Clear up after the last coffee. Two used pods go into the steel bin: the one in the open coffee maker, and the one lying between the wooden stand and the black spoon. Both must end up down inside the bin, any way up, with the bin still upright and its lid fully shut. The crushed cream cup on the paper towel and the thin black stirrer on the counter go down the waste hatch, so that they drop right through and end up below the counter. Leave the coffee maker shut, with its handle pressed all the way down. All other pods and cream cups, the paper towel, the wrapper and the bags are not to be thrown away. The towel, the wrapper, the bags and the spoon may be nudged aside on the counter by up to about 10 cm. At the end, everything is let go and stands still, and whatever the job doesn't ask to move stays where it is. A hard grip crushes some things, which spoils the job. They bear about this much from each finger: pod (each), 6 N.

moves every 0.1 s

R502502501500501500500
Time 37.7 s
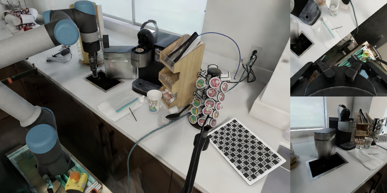C537 R441618451499600501517501401085

R508507503500505500500
R518516506500510500500
R529528510500517500500
R540540513499524500500
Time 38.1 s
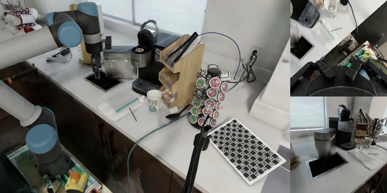C537 R445621453500600501510501400085

R549552516499530501500
R556564516499536501500
R559574516499540501500
R560582515499544501500
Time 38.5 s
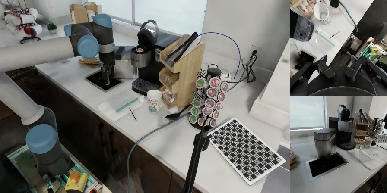C537 R458635457500600501482501402085

R559589512499546500500
R556593509499548500500
R551596506499548500500
R544595503499548500500
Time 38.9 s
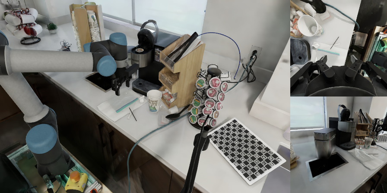C537 R472656460500600501445501416085

R537592500499546501500
R530587498499543501500
R524579496500539501500
R517568495500534501500
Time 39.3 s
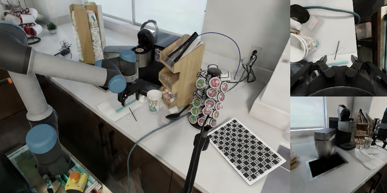C537 R481676460500600500419500441085

R512556495500527500500
R507541495499520500500
R503527496499513500500
R501517497499508501500
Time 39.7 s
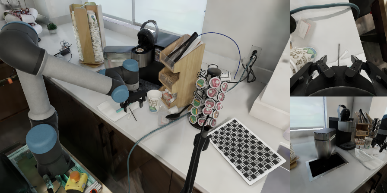C537 R483687459501600500409501458085

R499510498500504501500
R499506498
R498505498
R498504498
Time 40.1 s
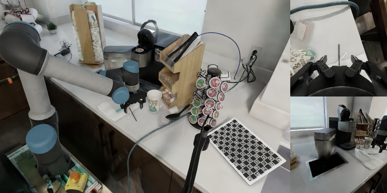C537 R484688459501600500408501460085

R498503499
R499502499
hold
hold
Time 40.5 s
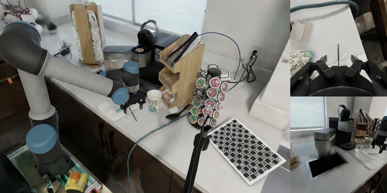C537 R483689459500600500408500460085

hold
hold
R500500500500500500460
R501501500500500500460
R501502499500500500460
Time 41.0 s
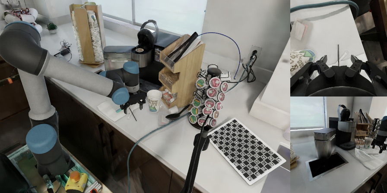C537 R483689459500600500408500460078

R502502499
R502503499500499500460
R502503499500499500460
R502503498500499500470
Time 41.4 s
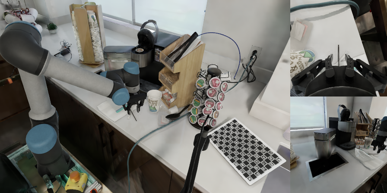C537 R484690458500600500409500460038

R502503498500500500470
R502503499500500500484
R502503499
R501503500
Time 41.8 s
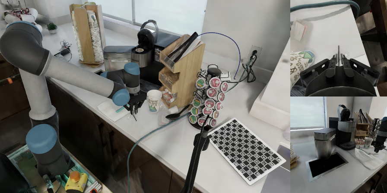C537 R484690458500600500409500460015

R501504500
R500504500
R500504500
R500504500
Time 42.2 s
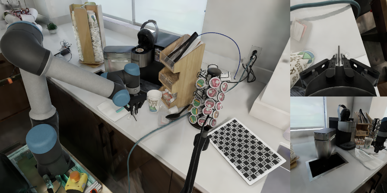C537 R484691458500600500409500460015

R500504500
R500504500
R500504500
R501504500
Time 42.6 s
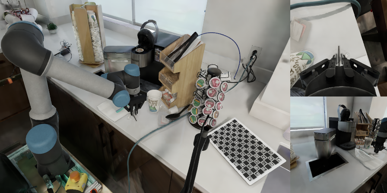C537 R484692458500600500409500460015

R501504500
R501504500
R500505500
R500505500
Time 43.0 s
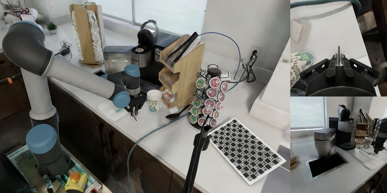C537 R484693458500600500409500460015

R500505500
R500504500
R500504500
R500504500
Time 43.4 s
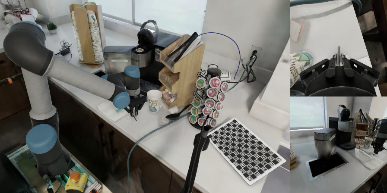C537 R484694458500600500409500460015

R500503500
R500503500
R500503500
R500503500
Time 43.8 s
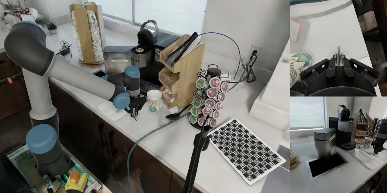C537 R484695458500600500409500460015

R500503500
R500503500
R501503500
R501502500
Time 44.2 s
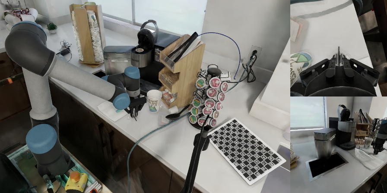C537 R484696458500600500409500460015

hold
hold
hold
hold
R500500500500500500485
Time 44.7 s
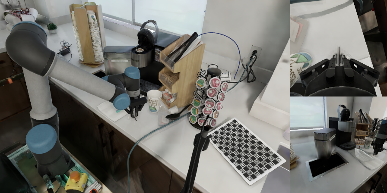C537 R484696458500600500409500460015

R500500500500500500485
R500500500500500500485
hold
hold
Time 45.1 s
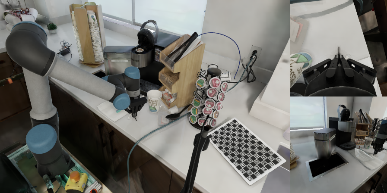C537 R484696458500600500409500460003

hold
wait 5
R497478504
R495456507500499499497
R485443523502495497497
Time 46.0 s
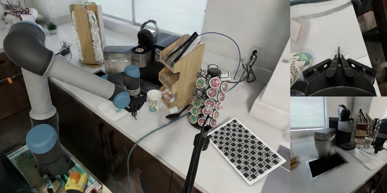C537 R484692458500600500409499459003

R476437538504491495497
R467438551505488494497
R462440559506486493497
R469454548505489495497
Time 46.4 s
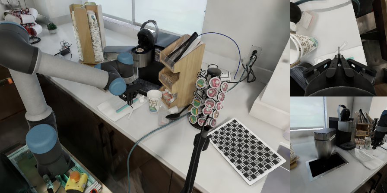C537 R477678469503600503413505452003

R467455550505488494497
R466455552505488494497
R473464542504490495497
R480473531503493496497
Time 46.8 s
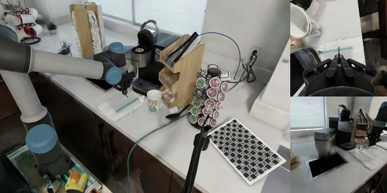C537 R470669480507599507418510444003

R488483518502496498497
R494489510
R497493505
R499494503
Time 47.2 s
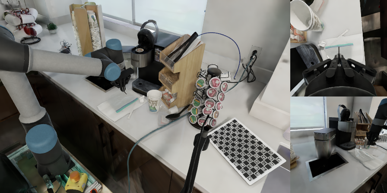C537 R468667483508599509419511442003

R500495502
R500497501
hold
hold
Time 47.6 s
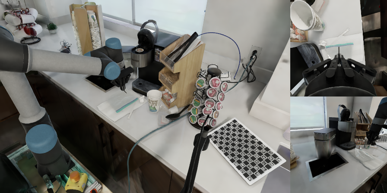C537 R467665484508599509420512442003

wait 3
R499503507501498499497
R494509528502494497497
R485517559504487493497
R470528594507479490497
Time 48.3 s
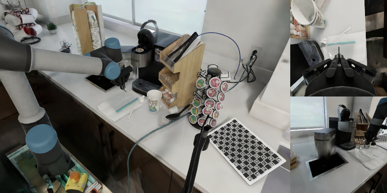C537 R466667490510599511423515438003

R450537623509473487497
R454532604508477489497
R435537614510475489497
R448528582507481492497
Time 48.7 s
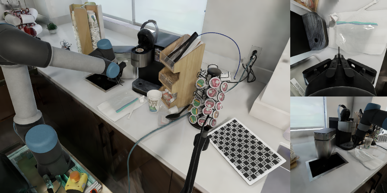C537 R455674517517596521439527426003

R430533591509479491497
R417536592510477491497
R430530573508482493497
R427530568508482494497
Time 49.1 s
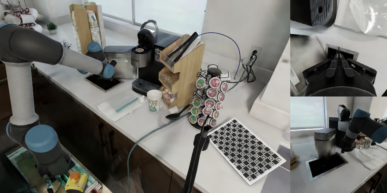C537 R438682537519593531455537419003

R439524551507486496497
R456518535505490497497
R472512522503494498497
R485508512501497499497
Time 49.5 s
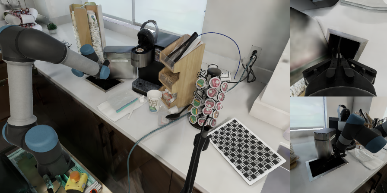C537 R427686547518591538463542417003

R493505506
R497504503
R499503501
R499502501
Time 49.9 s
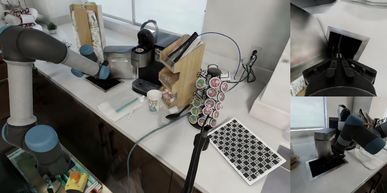C537 R425687548518591538464542417003

R500502500
hold
hold
R500500500500500500515
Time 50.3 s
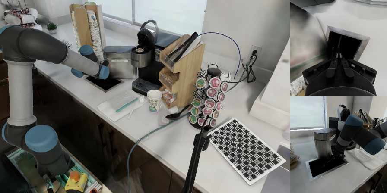C537 R425687548518591538464542417003

R500499500500500500515
R500499500500500500515
R500499499500500500515
hold
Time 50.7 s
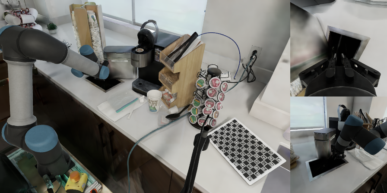C537 R425687548518591538464542417018

hold
hold
hold
hold
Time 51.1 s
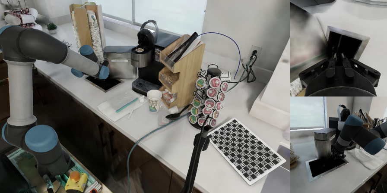C537 R425687548518591538464542417018

hold
hold
hold
R508486490499497499528
R516472480497495499528
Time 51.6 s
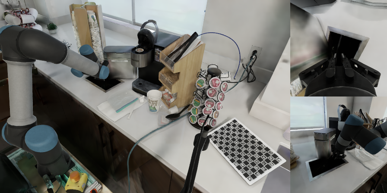C537 R426686548518591537465542416018

R526462468494491498528
R533457458492488497528
R538455451491487496514
R541455447490486496500
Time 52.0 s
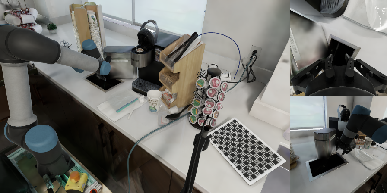C537 R433676539517593534473537411046

R542455445490485496500
R542455444490485496500
R543455443490485496500
R543454443490485496500
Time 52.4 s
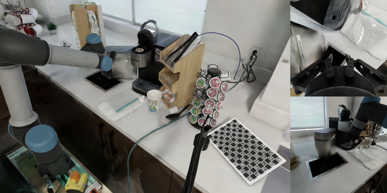C537 R443665525517595528486530406046

R533464457492488497500
R522475471495492498500
R513485484497495499500
R507492493
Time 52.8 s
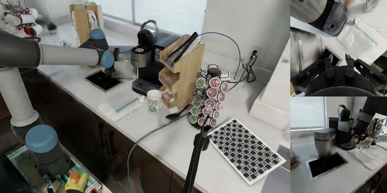C537 R449659516516596524494525403046

R504495498
R502497500
R501498501
hold
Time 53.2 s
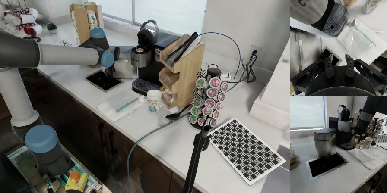C537 R450658516516596523495524403046

hold
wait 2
R505504499499499500500
R520511495497496498500
R540522488494492496500
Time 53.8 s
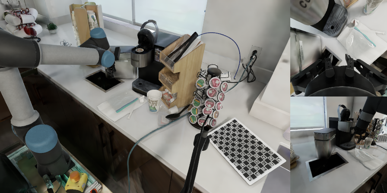C537 R452658516517596523496524403046

R563534478491487495500
R582545468488483494500
R594553458485480494500
R598557450484478494500
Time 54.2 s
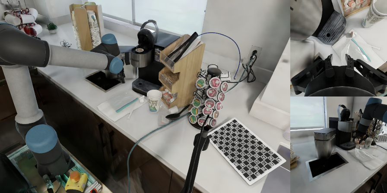C537 R469667509519597517510515402046

R594557446484478495500
R581552448486480497500
R562541457489485498500
R540528470492490499500
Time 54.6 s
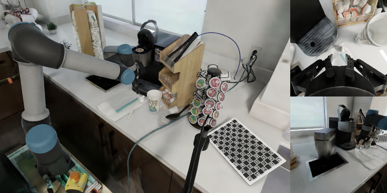C537 R489679497520598509526503404046

R523518482495494500500
R512510490497497500500
R506506495
R503504498
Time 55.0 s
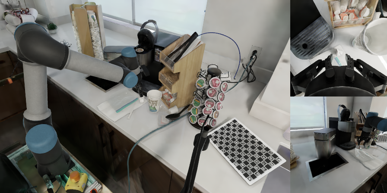C537 R493682494520598507530500405046

R502503499
R501503499
R500502499
hold
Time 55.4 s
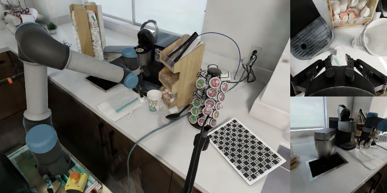C537 R494683494520598506530500405046

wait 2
R500501500500504504500
R501501501499509508500
R502501501498513512500
R503501502497516514500
R503501502497518515500
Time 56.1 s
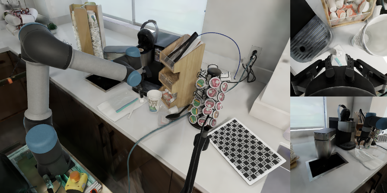C537 R494683494512599503521501402046

R503501502497518516500
R502506501498514512500
R502512501498510509500
R501517501499506505500
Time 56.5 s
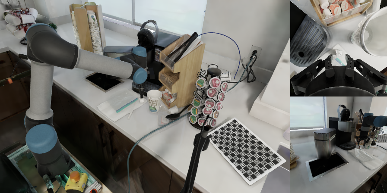C537 R495685494502600500509500400046

R500520501500503503500
R500518501
R500518500
R500519500
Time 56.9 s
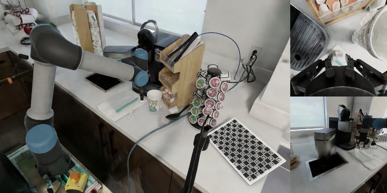C537 R495689494500600500507500400046

R499517500
R499516500
R499512500
R499509500
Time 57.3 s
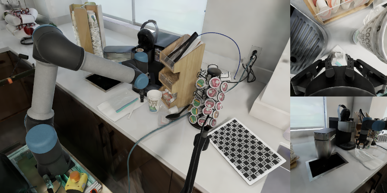C537 R495693494500600500507500400046

R499505500
R499503500
R499502500500500500477
R499501500500500500477
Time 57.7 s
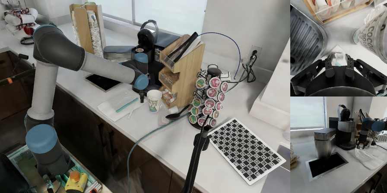C537 R495694494500600500507500400046

R499501500500500500477
hold
R499500500500500500492
hold
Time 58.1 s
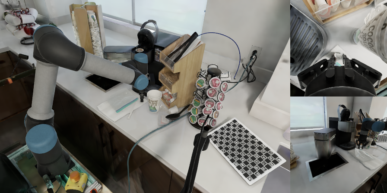C537 R495694494500600500507500400023

hold
hold
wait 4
R497477501
R494454501500499499500
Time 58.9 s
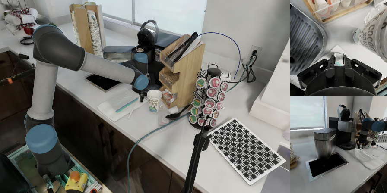C537 R495693494500600500507500400024

R476441504502492496500
R459435507504485493500
R443436509506479490500
R432439510507475489500
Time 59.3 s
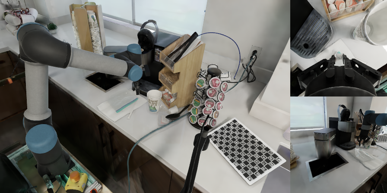C537 R486678496504600503517502401024

R445455508506480491500
R442457508506479491500
R439457509506478490500
R451466507505483492500
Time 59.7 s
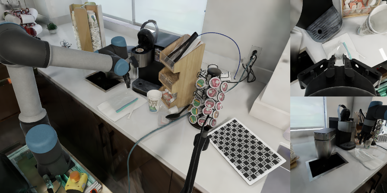C537 R472667498511599510535505406024

R465475505503487494500
R479485503502493497500
R490492501501496498500
R496496500
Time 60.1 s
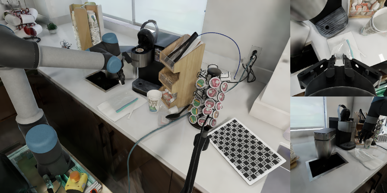C537 R465663499514598513542506410024

R498498500
hold
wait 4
R499503506500498500500
R493511522502493497500
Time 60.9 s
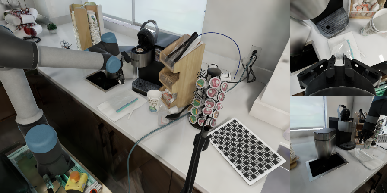C537 R465662499514598513544506410024

R483523545504485494500
R469536569506476490500
R452547589508468487500
R434556600509463484500
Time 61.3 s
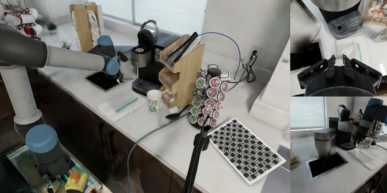C537 R459669514519596521559506420024

R443545579508470487500
R433547577508470487500
R428545569508471488500
R426543562508472489500
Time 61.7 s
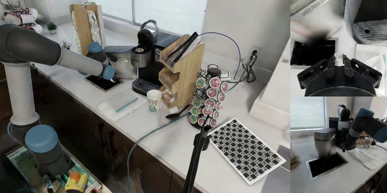C537 R443680534523592533578503438024

R436536549507477491500
R454526532505484494500
R472517518503491496500
R485510509501495498500
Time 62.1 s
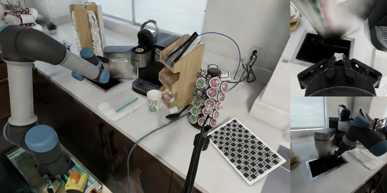C537 R431686543523588541587500451024

R493507504
R497505501
R498504500
R499503500
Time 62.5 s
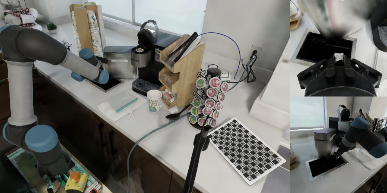C537 R429687544523588542588500452024

R500502500
hold
hold
hold
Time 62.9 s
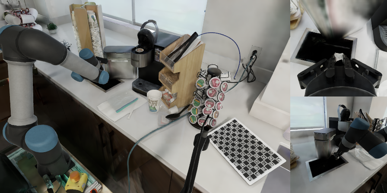C537 R429688544522588541588500453024

hold
hold
R500499500500500500514
R500499500500500500514
R500499500500500500514
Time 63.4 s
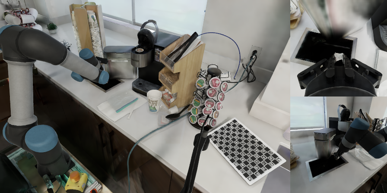C537 R429688544522588541588500453030

R501499500500500500514
R501499501
R501499501
R500499500
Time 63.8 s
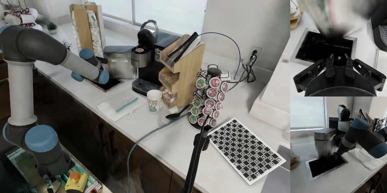C537 R429688544522588541588500453038

hold
hold
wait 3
R504485502506495499500
R508470504511490498500
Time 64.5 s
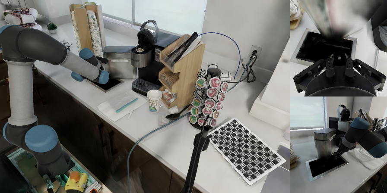C537 R430687544522588543589500454038

R518462508516485497500
R526458511519482496500
R533459514521480495474
R537460515521479495474
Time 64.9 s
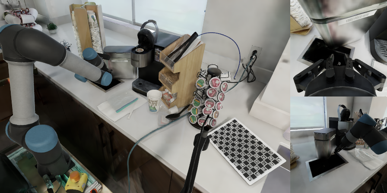C537 R435678547517580558594504467038

R539460516522479494474
R540460516522479494490
R540461516522479495488
R541462516522479495500
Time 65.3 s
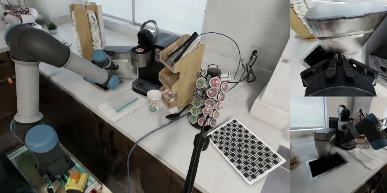C537 R444668551509567574599504485012

R541463516522479495500
R541463516522479495500
R532472512517484496500
R522482508511489497500
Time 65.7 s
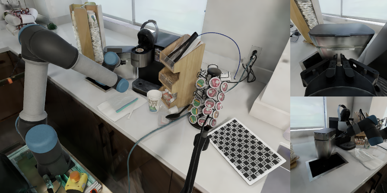C537 R454659554498553585600501502012

R513490505506494498500
R507497503503497499500
R504500502
R502501501
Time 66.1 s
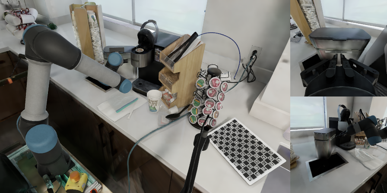C537 R456657555495550587600500506012

R501502501
hold
hold
hold
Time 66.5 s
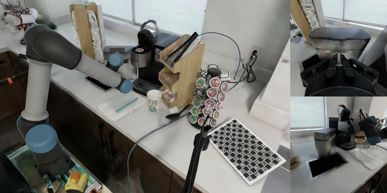C537 R456657555495550587600500506012

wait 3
R498492505500503500500
R495484510500505500500
R496477513500505500500
R496472514500504500500
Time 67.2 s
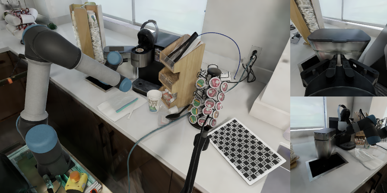C537 R456655557498550587600500503012

R497471512
R498471509
R499470507
R499469505
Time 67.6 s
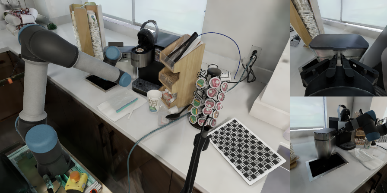C537 R455649560499550586600500501012

R499464507
R499458509
R499453516
R498449522
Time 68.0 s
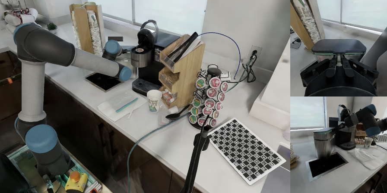C537 R455641562499550586600500501012

R498450530
R498451535
R498454540
R498458544
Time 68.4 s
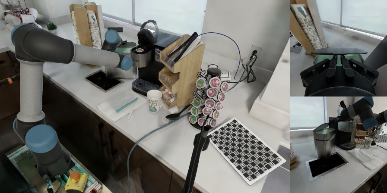C537 R455629570499550587600500501012

R498468541
R498477536
R498485531
R498489528
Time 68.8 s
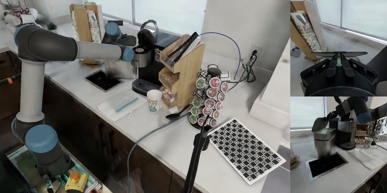C537 R455622579499550587600500501012

R498492526
R499495519
R499496519
R499497519
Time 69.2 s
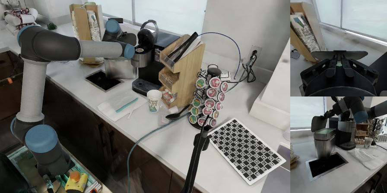C537 R455621584499550587600500501012

R499497521
R499498523
R499498520
R499500520
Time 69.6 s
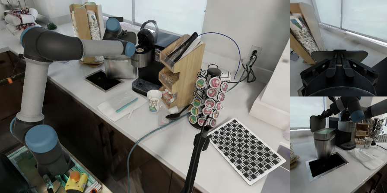C537 R455620589499550587600500501012

R499501521
R499503522
R499503522
R500490497498501501540
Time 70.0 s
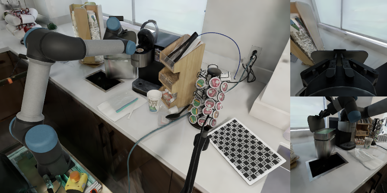C537 R455620594499550587600500501012

R501477473497502501540
R503466450491506503540
R506457434485510504540
R508453426480514506536
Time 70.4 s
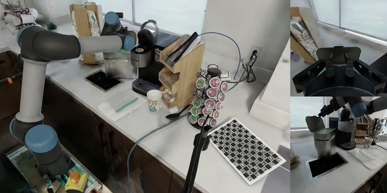C537 R456614585502555583600502496046

R506463440483512505522
R506462438482513505510
R507459435481514506510
R508455429479515506500
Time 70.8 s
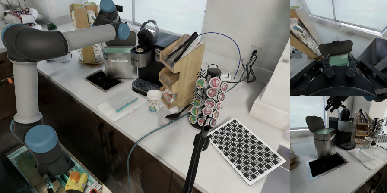C537 R457605570508568573599505485062

R509450423477517507500
R506460439482513505500
R506459437481514505500
R504469454486510504500
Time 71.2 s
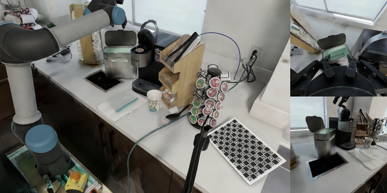C537 R459595555512580559596507472062

R503478468490507503500
R501485480495504502500
R500491489498502501500
R500494494
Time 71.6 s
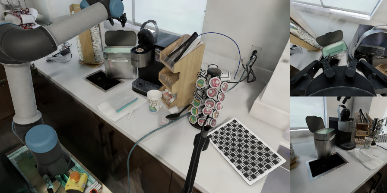C537 R460592549512584553594507467062

R500495496
R500496497
R500497498
hold
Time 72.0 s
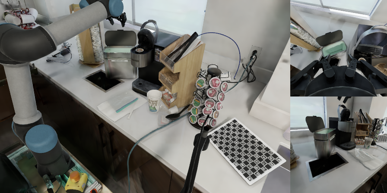C537 R460591548513584553594507467062

hold
hold
hold
R500501501
hold
R500502501
R500502501
R500502501
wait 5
R522520495493505502500
R568562478479515506500
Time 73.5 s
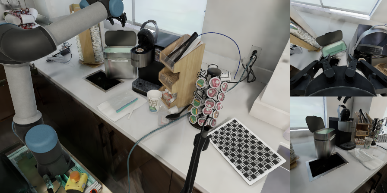C537 R461592548513585551594507466062

R609600456466524510500
R600590458469522509500
R576567465477516507500
R563557465480514506500
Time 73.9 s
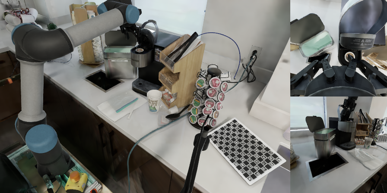C537 R483613539513595527586503449062

R541536475487509504500
R528524482491506502500
R517513489495504501500
R509505494498502500500
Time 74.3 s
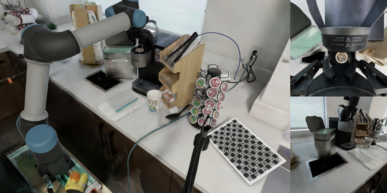C537 R491620535512598518583500444062

R505501497
R503499498
R502499499
hold
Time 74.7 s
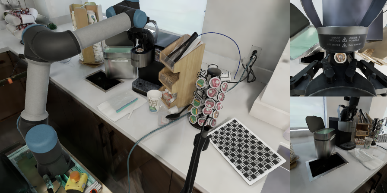C537 R492621534512598517583500444062

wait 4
R501502498
R503506496
R503509496
R502511497
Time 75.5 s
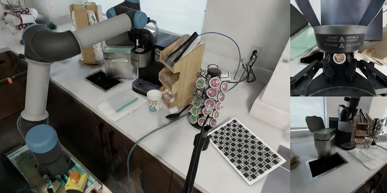C537 R493622534512598518582500443062

R501509498
R500508498
R499505498
R499504498
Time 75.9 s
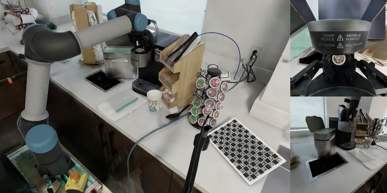C537 R493624533512598518582500443062

R498502499
R498500499
R498499499500500500483
R498499499500500500483
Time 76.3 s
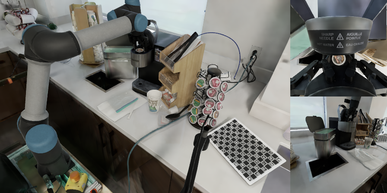C537 R493625533512598518582500443062

R498499499500500500483
hold
R499500499499500500494
R499501499499500501494
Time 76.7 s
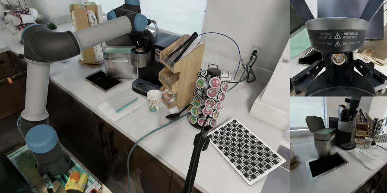C537 R494624533513598518582499443045

R497502501
R499500500
R500500500500500500500
R500500500
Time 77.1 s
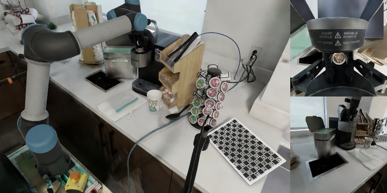C537 R493624533512598517582500443045

hold
hold
hold
hold
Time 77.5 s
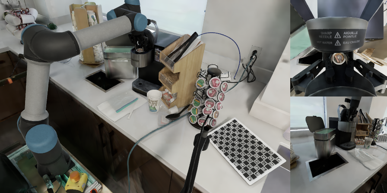C537 R494624533513598518582499443045

hold
R500493500500500501500
R500486500
R499476500
R498468500
R496459498
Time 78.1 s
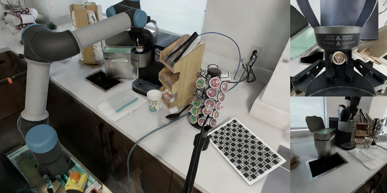C537 R493618532513598518582500443045

R495452497
R496462497
R497474498
R498486500
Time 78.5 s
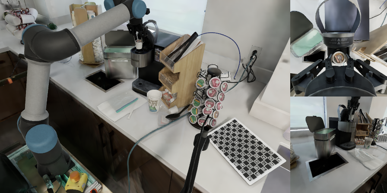C537 R492609531513598518582500443045

R499494501
hold
hold
R500502501
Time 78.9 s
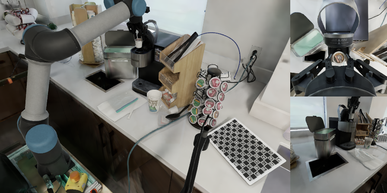C537 R492607532512598518582500443045

R500503501
R500502500
hold
hold
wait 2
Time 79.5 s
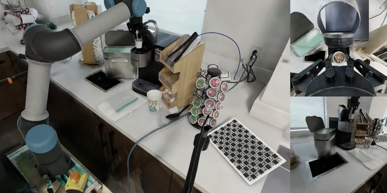C537 R492608532512598518582500443045

hold
hold
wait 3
R489490508499492500500
R478482516499485500500
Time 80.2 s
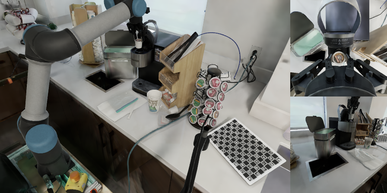C537 R491607532512598518583500445045

R467474523500479500500
R461470529500475501500
R457468531500473501500
R455468533500472501500
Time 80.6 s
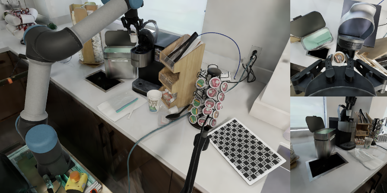C537 R483600538508598520592500462045

R454468533500471500500
R454468533500471500500
R454468534500470500500
R454468534499470500500
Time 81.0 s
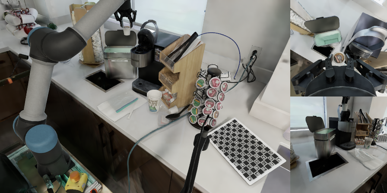C537 R472591546503598521599500485045

R465476526499477500500
R476485517499485501500
R486493510500492501500
R493499505500496501500
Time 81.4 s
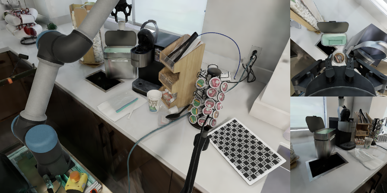C537 R465586551500598521600500500045

R496501503
R498502502
R499503502
R500502501
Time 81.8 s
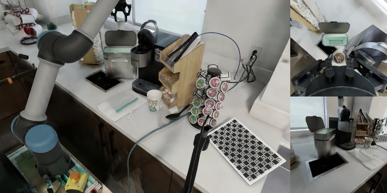C537 R464586552499598521600500502045

hold
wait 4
R501504503
R502517513
R502536526
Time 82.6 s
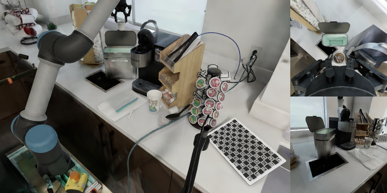C537 R464588553499598521600501501045

R501560541
R497585553
R491607560
R491589548
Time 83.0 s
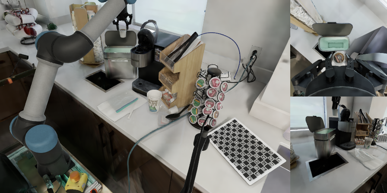C537 R464605564499598521600501501045

R484601546
R477611542
R470624539
R474600529
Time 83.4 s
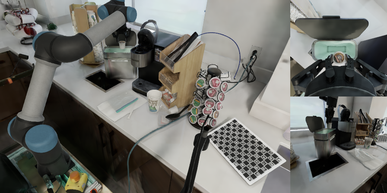C537 R460631575499598521600501501045

R470600522
R468594515
R469586510
R473570506
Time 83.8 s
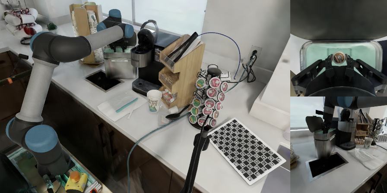C537 R453653580499598521600501501045

R481548503
R488529501
R494516501
R497509500
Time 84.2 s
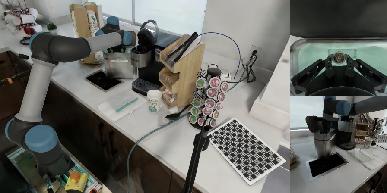C537 R449662580499598521600501501045

R499504500
hold
hold
R501498500
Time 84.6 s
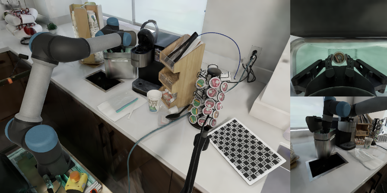C537 R449663580499598521600501501045

R501498500
R501498500
R501498500
R501498500
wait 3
R500499500500500499512
R500500500500500499512
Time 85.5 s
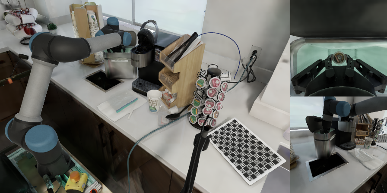C537 R449663580499598521600500501045

R500500500500500499512
R500500500500500500512
hold
hold
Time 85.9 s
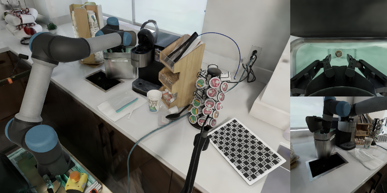C537 R449663580500598521600500501057

hold
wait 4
R500480500
R500460499501500500500
R500439498503500500500
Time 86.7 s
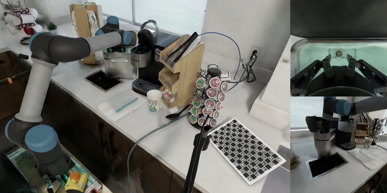C537 R449660580499598521600501501057

R500424497505500500500
R505413493509502499500
R506430493508502499500
R511427490510503498500
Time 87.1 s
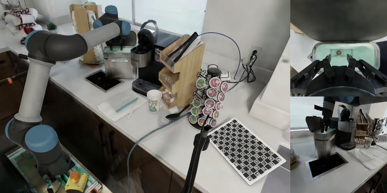C537 R449643579499597526600500501057

R523427486512508497460
R535423482514512496460
R532438485511511497460
R538437483512514497490
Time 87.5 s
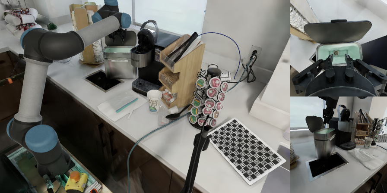C537 R455627576504594534600498493036

R543435481512515496469
R549429479514518496483
R540442483512514496495
R543438481512515496495
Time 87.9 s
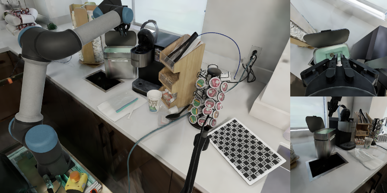C537 R465613571511590542598497480012

R548437481513516496500
R555432479514518495500
R545445483512514496500
R552446482512515496500
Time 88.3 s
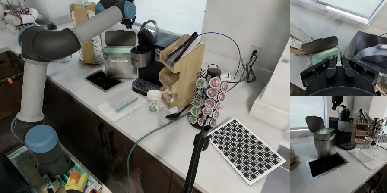C537 R476599567520585549595497468012

R557446482512515496500
R567445480513516496500
R555455484510513496500
R560456484510513496500
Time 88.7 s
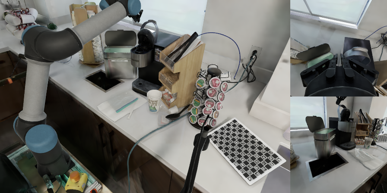C537 R490587563528579554590498456012

R565457484511514496500
R573454482512516496500
R559464486510513497500
R543475490507509498500
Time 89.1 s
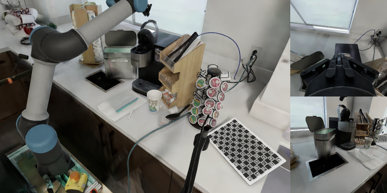C537 R505577559537574557584499446012

R525485494504505499500
R514493497502503499500
R508496498
R505499499
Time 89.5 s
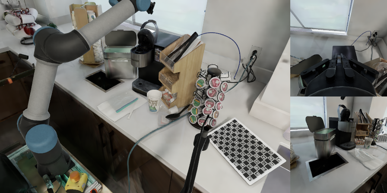C537 R509575558539572557583500444012

R503499499
hold
hold
hold
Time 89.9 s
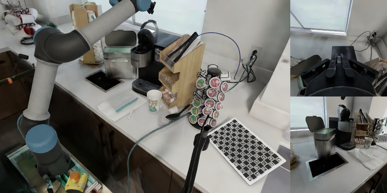C537 R510575558540572557582500443012

hold
R502505504
R504509507
R506513511
R507516513
R508517514
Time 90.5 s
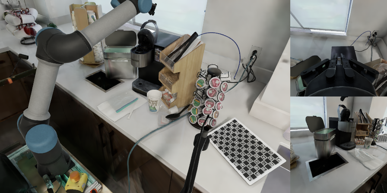C537 R512577559540572557582500443012

R508518515
R508518515
R507516514
R507515514
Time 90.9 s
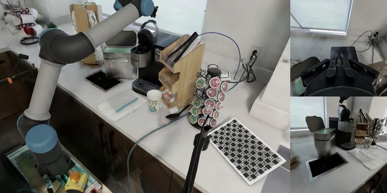C537 R514582563540572557582500443012

R507516514
R507516515
R507517515
R506516514
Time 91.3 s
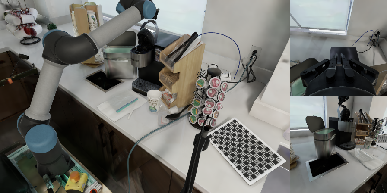C537 R516585566540572557582500443012

R501512506499499501500
R495508498
R490505490497499502500
R489503488497499502500
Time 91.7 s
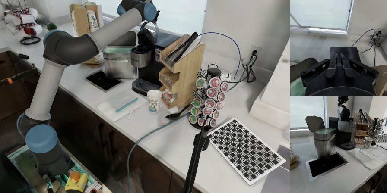C537 R516588566539573556582500443012

R487498484496500503500
R486495482495500503500
R485494481494500504500
R484495480494500504500
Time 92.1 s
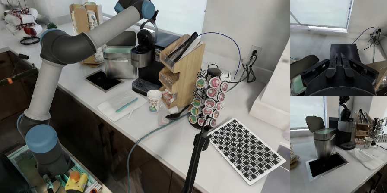C537 R513587562537575554582500443012

R484495479493500505500
R486496482494500504500
R486497482494499504500
R486498482495499504500
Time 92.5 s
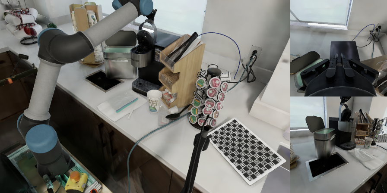C537 R511586558535579550582500443012

R485499480495499504500
R484499479495500504500
R483499478494500504500
R483500478494500504500
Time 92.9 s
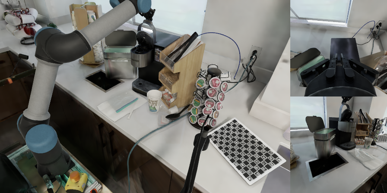C537 R507585554533582547582500443012

R484500480494500504500
R484501480495500504500
R484502479495500503500
R484503479496499503500
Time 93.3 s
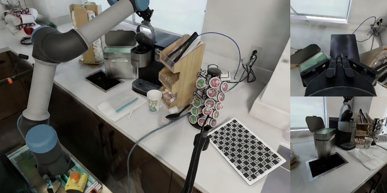C537 R504586549531585544582500443012

R483504478496499503500
R483504478496499503500
R483504478496500503500
R483504478496500503500
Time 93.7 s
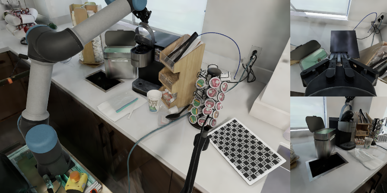C537 R501587544528587541582500443012

R485503480497500503500
R485505481497500502500
R486506481498500502500
R485507480498500501500
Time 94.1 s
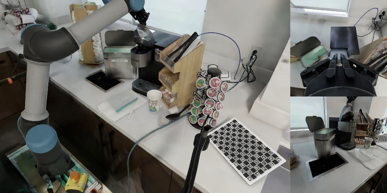C537 R498589540527588539582500443012

R485508480498499501500
R485509480498499501500
R485509480
R485509480498500501500
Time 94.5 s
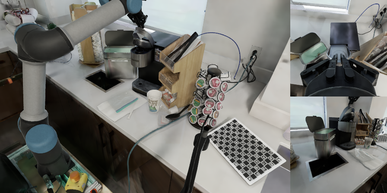C537 R495591536526589537582500443012

R487507483
R488509484
R488511484
R489513484
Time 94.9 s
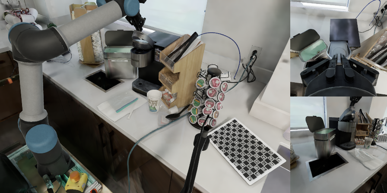C537 R492594532525590536582500443012

R489515484
R489515484
R488516485
R488516485
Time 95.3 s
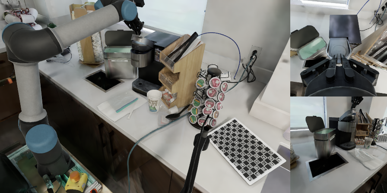C537 R490598529525590536582500443012

R490513487
R491514488
R491515489499499501500
R491517489
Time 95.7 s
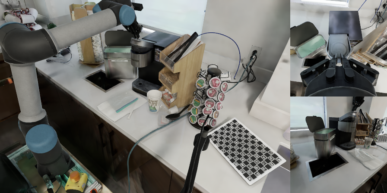C537 R488602526525590536582500443012

R491519489
R491520489
R492519490
R493519491
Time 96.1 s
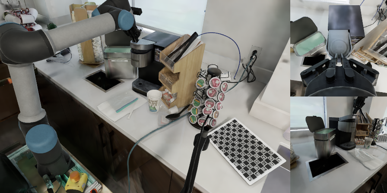C537 R487607524524590535582500443012

R494520492
R494520493
R495519494
R495517495
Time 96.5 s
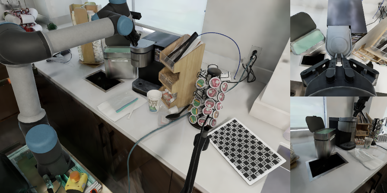C537 R486612522524590535582500443012

R496512496
R497507497
R496487487500497500500
R494471476499494499500
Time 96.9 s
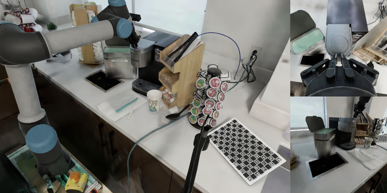C537 R485613521524590536583500444012

R493460459498490498500
R491453446499486497500
R491450436499483496500
R490450431499481495500
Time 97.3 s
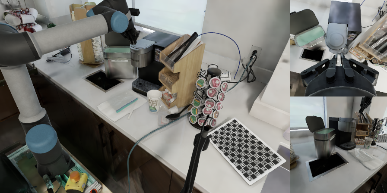C537 R484603510523590537588497453012

R490451428499480494500
R490452427499480494500
R491464444499484496500
R492476461500489497500
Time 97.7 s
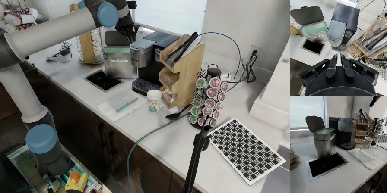C537 R483593494521590539594493467012

R494485478500494498500
R495492489500497499500
R496495494
R497497497
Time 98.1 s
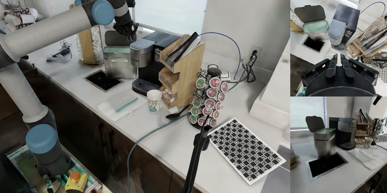C537 R482590490520589540595492471012

R498498498
R498498500
R499499500
hold
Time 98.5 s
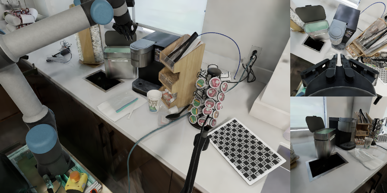C537 R481590489520589540595492471012

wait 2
R504504501
R515514500500497500500
R532529498499494499500
R551548494498490498500
R569569489497487498500
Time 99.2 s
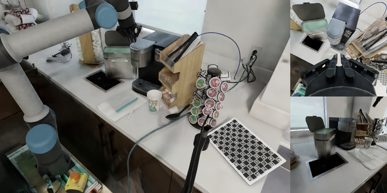C537 R487595489519589540596490475012

R583587481496484497500
R568574483497487498500
R573585476497485498500
R576596468498483497500
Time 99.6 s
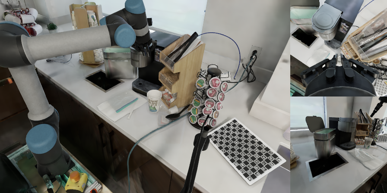C537 R505613484517590540598487487012

R561579472499486498500
R565592463499484497500
R564600456499483497500
R550582463500486497500
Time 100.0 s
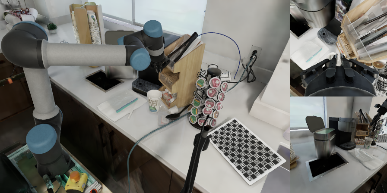C537 R521634476514590541599485501012

R550590456500485497500
R546593452501485496500
R543596448501484496500
R537593449501485496500
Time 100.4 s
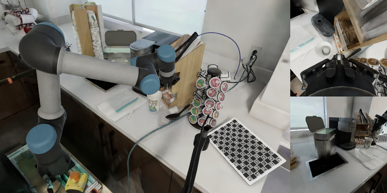C537 R533654465512589543597481513012

R529581454501487496500
R520563465501490497500
R512543476501494498500
R506527486501496499500
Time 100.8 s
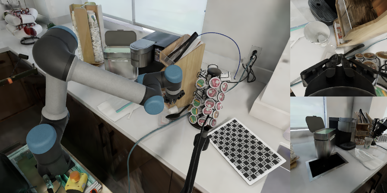C537 R539670456511589545595478522012

R502516492
R500510496
R500507498
R499506499
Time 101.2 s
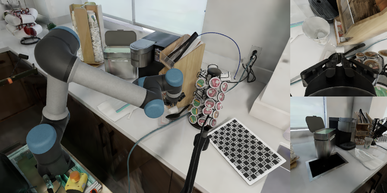C537 R539672455510588546595477523012

R499505499
R499504499
R500502500
hold
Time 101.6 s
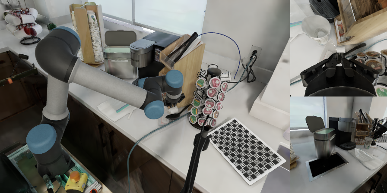C537 R539673455510588546595478523012

hold
hold
hold
hold
R502503504500499500540
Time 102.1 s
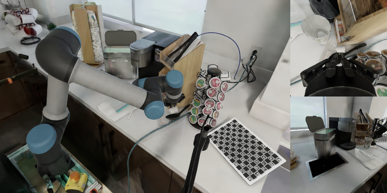C537 R539673455510588546595478523012

R504507508500498500540
R505510511500497500540
R506513513500497500540
R507515514500498500536
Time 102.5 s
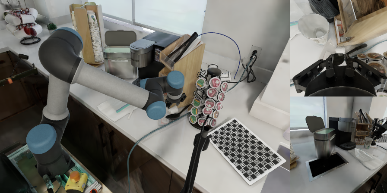C537 R540676457509588546594478524046

R507516515500498500522
R507515514500499500510
R506516513500499500510
R505518513
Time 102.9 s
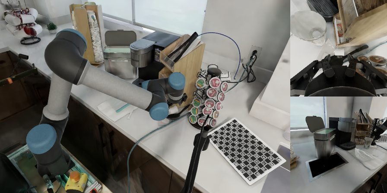C537 R542679460508588546594478525062

R504519513
R503518511
R503519511
R502519511
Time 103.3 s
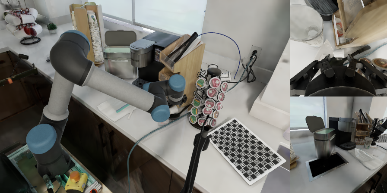C537 R543684463508588546594478526062

R502516509
R501515508
R501513507
R500510505
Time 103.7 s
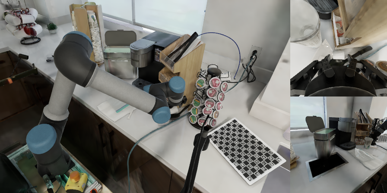C537 R543687465508588546594478526062

R499507503
R499505502499500500479
R499503501499500500479
R499502501500500500479
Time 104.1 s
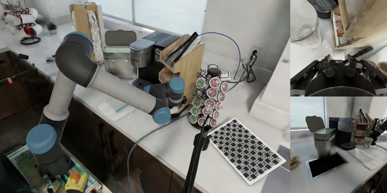C537 R543688465508588546594478526055

R499502501
R499501501500500500493
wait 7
R499490494
R498479489
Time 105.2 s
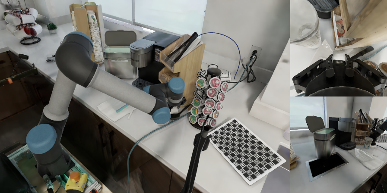C537 R543688465508589546594478526041

R496458478
R495440469
R485426472
R476418478501501500500
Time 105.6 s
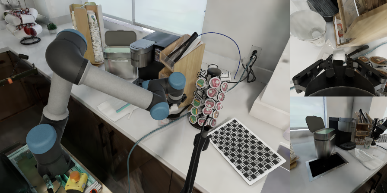C537 R541677460507589546594479526041

R478434486
R466440501501502500500
R455445514501502501500
R444446525501502502500
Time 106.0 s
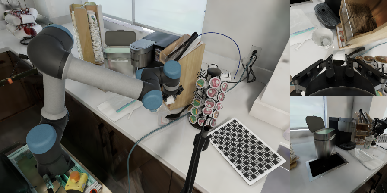C537 R533662459507588546595480524041

R435446532502503502500
R448458527502502502500
R446458529502502502500
R443456530502502502500
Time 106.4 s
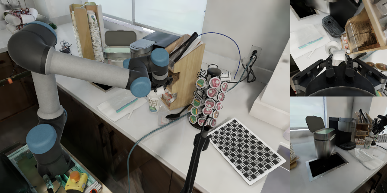C537 R519652466506588547596481522041

R438452535502503502500
R434449540502503502500
R448459532501502502500
R448458535501503502500
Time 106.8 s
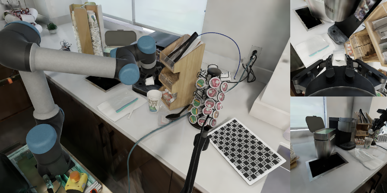C537 R505641475505588548597483520041

R447457537502503503500
R444453543502504503500
R441448549503504503500
R454458539502503502500
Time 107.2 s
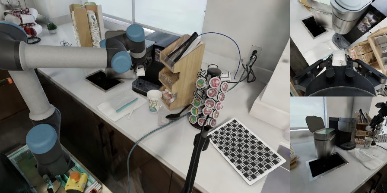C537 R492632485504587549598486517041

R453456540502503502500
R451455542502503502500
R448450547502503503500
R445446552503504503500
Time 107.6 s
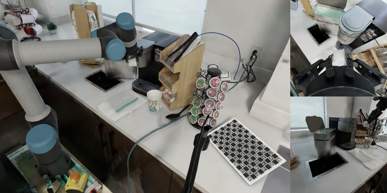C537 R481622495503587550598488514041

R457457541502503503500
R464455547502503503500
R470452552503504503500
R480448562503504503500
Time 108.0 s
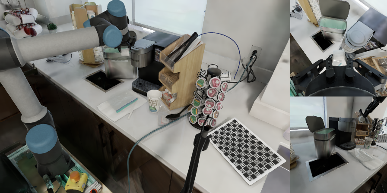C537 R472611507502586551599491511041

R489445571503505504500
R494457557502504503500
R501457560502504504500
R506457563502504504500
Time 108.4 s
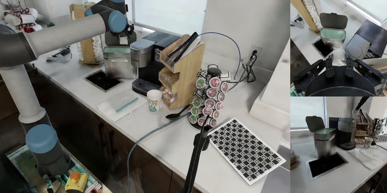C537 R470600522501585553600494507041

R509453570503504504500
R512450575503504504500
R509460559502503503500
R509460561502503503500
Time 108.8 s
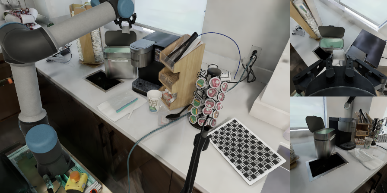C537 R473590539500584554600497504041

R510459563502503504500
R508467550502503503500
R505476536502502502500
R502485520
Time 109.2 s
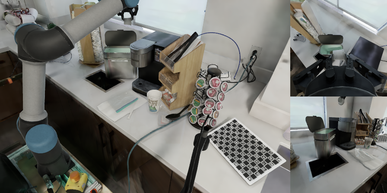C537 R475582551499583556600500502041

R501492510
R500495504
R500496502
R500497501
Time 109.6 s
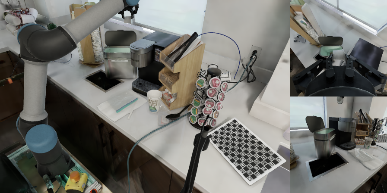C537 R475581553499583556600500501041

hold
hold
hold
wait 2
R500524510496500501500
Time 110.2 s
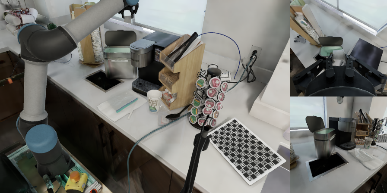C537 R475580553499583556600500501041

R496583537487501502500
R484660566475501503500
R484649561477501502500
R485619547482500501500
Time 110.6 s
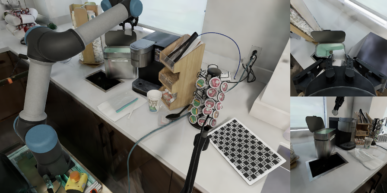C537 R473607564498590544600502501041

R470653551476500500500
R475619538482500499500
R460655542476499498500
R467620531482499498500
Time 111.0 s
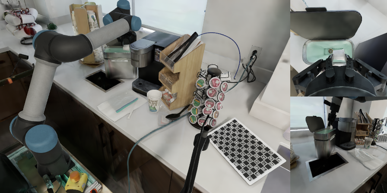C537 R467638575498596528600502500041

R466613525483499497500
R476578516488499498500
R484551509493499498500
R491529505496500499500
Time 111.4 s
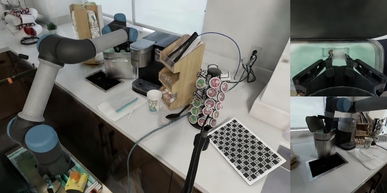C537 R460659580499599517600500501041

R496516502
R498509501
R499505500
R500503500
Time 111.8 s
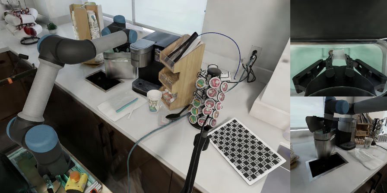C537 R459662580500599516600500501041

hold
hold
hold
hold
hold
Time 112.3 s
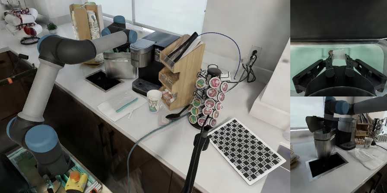C537 R459662580500599516600500501041

R500499500500500500516
R500499500500500500516
R500499500500500500516
R500499500500500500515
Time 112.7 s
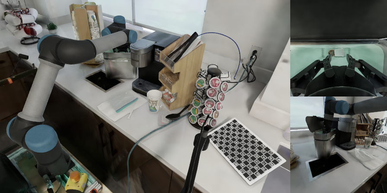C537 R459662580500599516600500501056

hold
hold
hold
hold
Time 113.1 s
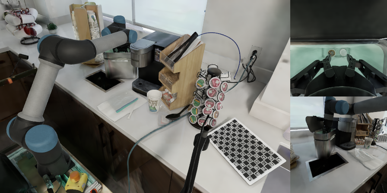C537 R459662580500599516600500501057

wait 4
R500481500502500500500
R500461500505500500500
R500441499508500500500
R500425498511500500500
R500421499512497498500
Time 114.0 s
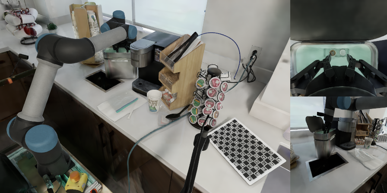C537 R459651580499598521600500501057

R499422500513494497500
R499437502512487493500
R499452504511481490500
R499465506510477487500
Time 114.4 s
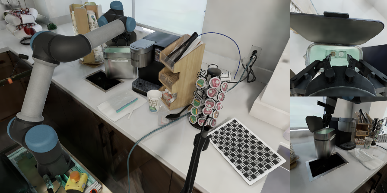C537 R459636581501595530599495510057

R498473508509474485500
R498478509509473484500
R497481510509472483500
R496482511509472483500
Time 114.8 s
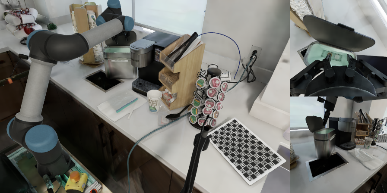C537 R459631583506592538593481531057

R496483512508472483500
R495483512508471483500
R495484512508471483500
R495484512508471483500
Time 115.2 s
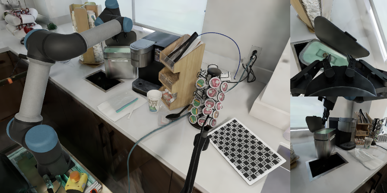C537 R458627586508588546580467550057

R495484513509471483500
R495483513509472483500
R495483513509472483500
R495483512508472483500
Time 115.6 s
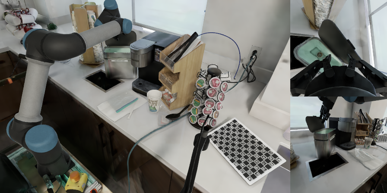C537 R457624590508584554560453564057

R496483512508472483500
R496483511508471483500
R496484511508471483500
R496484511509471483500
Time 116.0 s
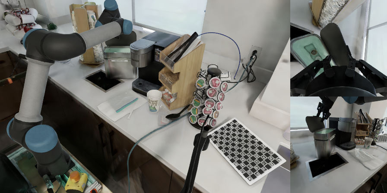C537 R456621593506579561536441572057

R497484511509472483500
R497484512509472483500
R497484512508472483500
R498489509506479488500
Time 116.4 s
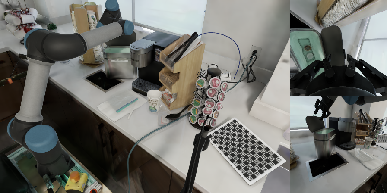C537 R455617596501574567510433574057

R499493506504485492500
R500496503503492495500
R501498502501496498500
R501500501
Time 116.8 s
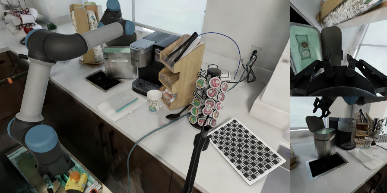C537 R455615597499572569500431572057

hold
hold
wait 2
R500505504
R500508508
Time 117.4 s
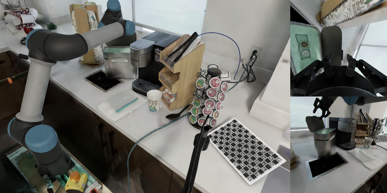C537 R455616597498572569499431572057

R499512512
R499512512
R498512508501500499495
R498511503502500499495
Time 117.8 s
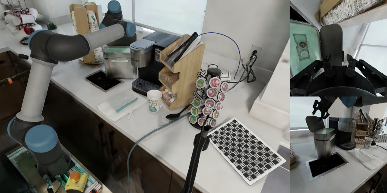C537 R455619599499572569499431572057

R498507495503500500486
R498503488503500500486
R498498482504500500491
R499495482503500500491
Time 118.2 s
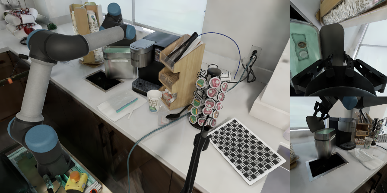C537 R455620598499570571499429570043

R499496479503500500490
R499496478503500500491
R499496476503500500491
R499496478
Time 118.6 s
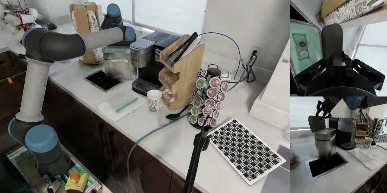C537 R455618593499568573499427568034

R500500478503500501500
R500501477503500501500
R500499476504500500500
R499498478504500500500
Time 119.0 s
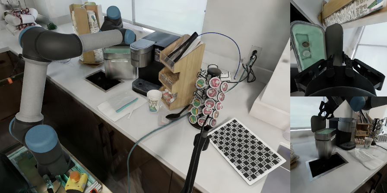C537 R455619588498566575499425566034

R499498478505500500500
R499498477506500500500
R499499476507500500500
R499498479506500500500
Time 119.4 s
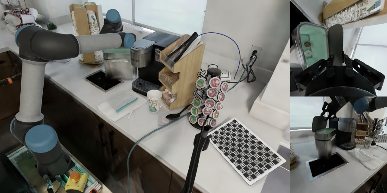C537 R456619583498563578499422563034

R498501480506500500500
R498504480506500500500
R498507480506500500500
R499507482505501500500
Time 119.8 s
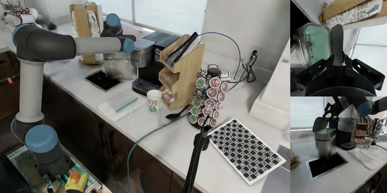C537 R456621578498559580499420559034

R499508482506501500500
R499509482506501500500
R499510481506500499500
R498509483506500499500
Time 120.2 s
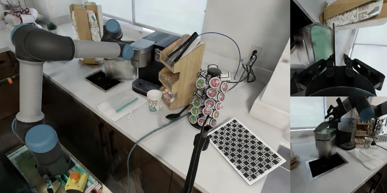C537 R456624574498556583500417556034

R498510484506500499500
R498511484506500500500
R498512484507500500500
R498511486506500500500
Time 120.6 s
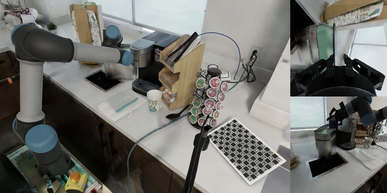C537 R456627571498552586499414552034

R498512486506500500500
R499513486506500500500
R499515486506500500500
R499513488506500500500
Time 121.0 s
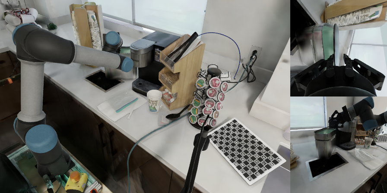C537 R456631568498547588499412547034

R499516488505500500500
R499518489505500500500
R499520489504500500500
R499518491503500500500
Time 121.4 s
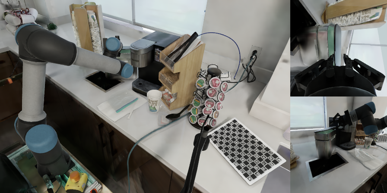C537 R456635565498544590499410544034

R499519490
R499519490
R499521489
R499519490
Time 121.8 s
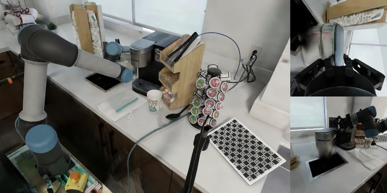C537 R456638563498542591499409542034

R499511486
R499502481
R500487468500501501526
R500472457500501501526
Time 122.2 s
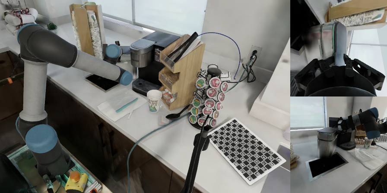C537 R456639559498542591499409542034

R500461447500500500540
R500454442500500500540
R499463454500500500537
R498473468500500500525
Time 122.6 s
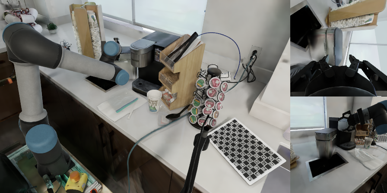C537 R456630547498542591499409542073

R498484481500500500512
R497491490500500500511
R498495494
R498497497
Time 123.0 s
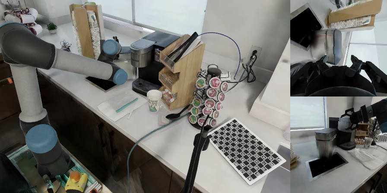C537 R456627543498542591500409542085

R498498498
hold
hold
hold
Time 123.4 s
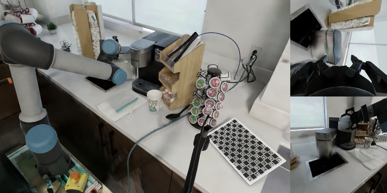C537 R456627543498542591499409542085

hold
hold
hold
hold
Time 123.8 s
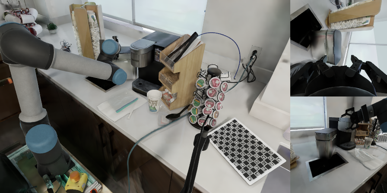C537 R456627543498542591499409542085

hold
hold
hold
hold
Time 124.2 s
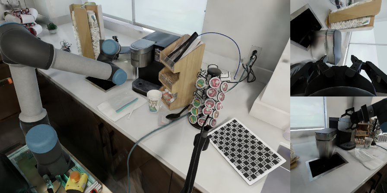C537 R456627543498542591499409542085

hold
hold
hold
hold
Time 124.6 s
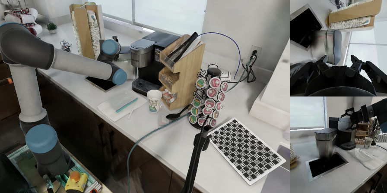C537 R456627543498542591499409542085

done
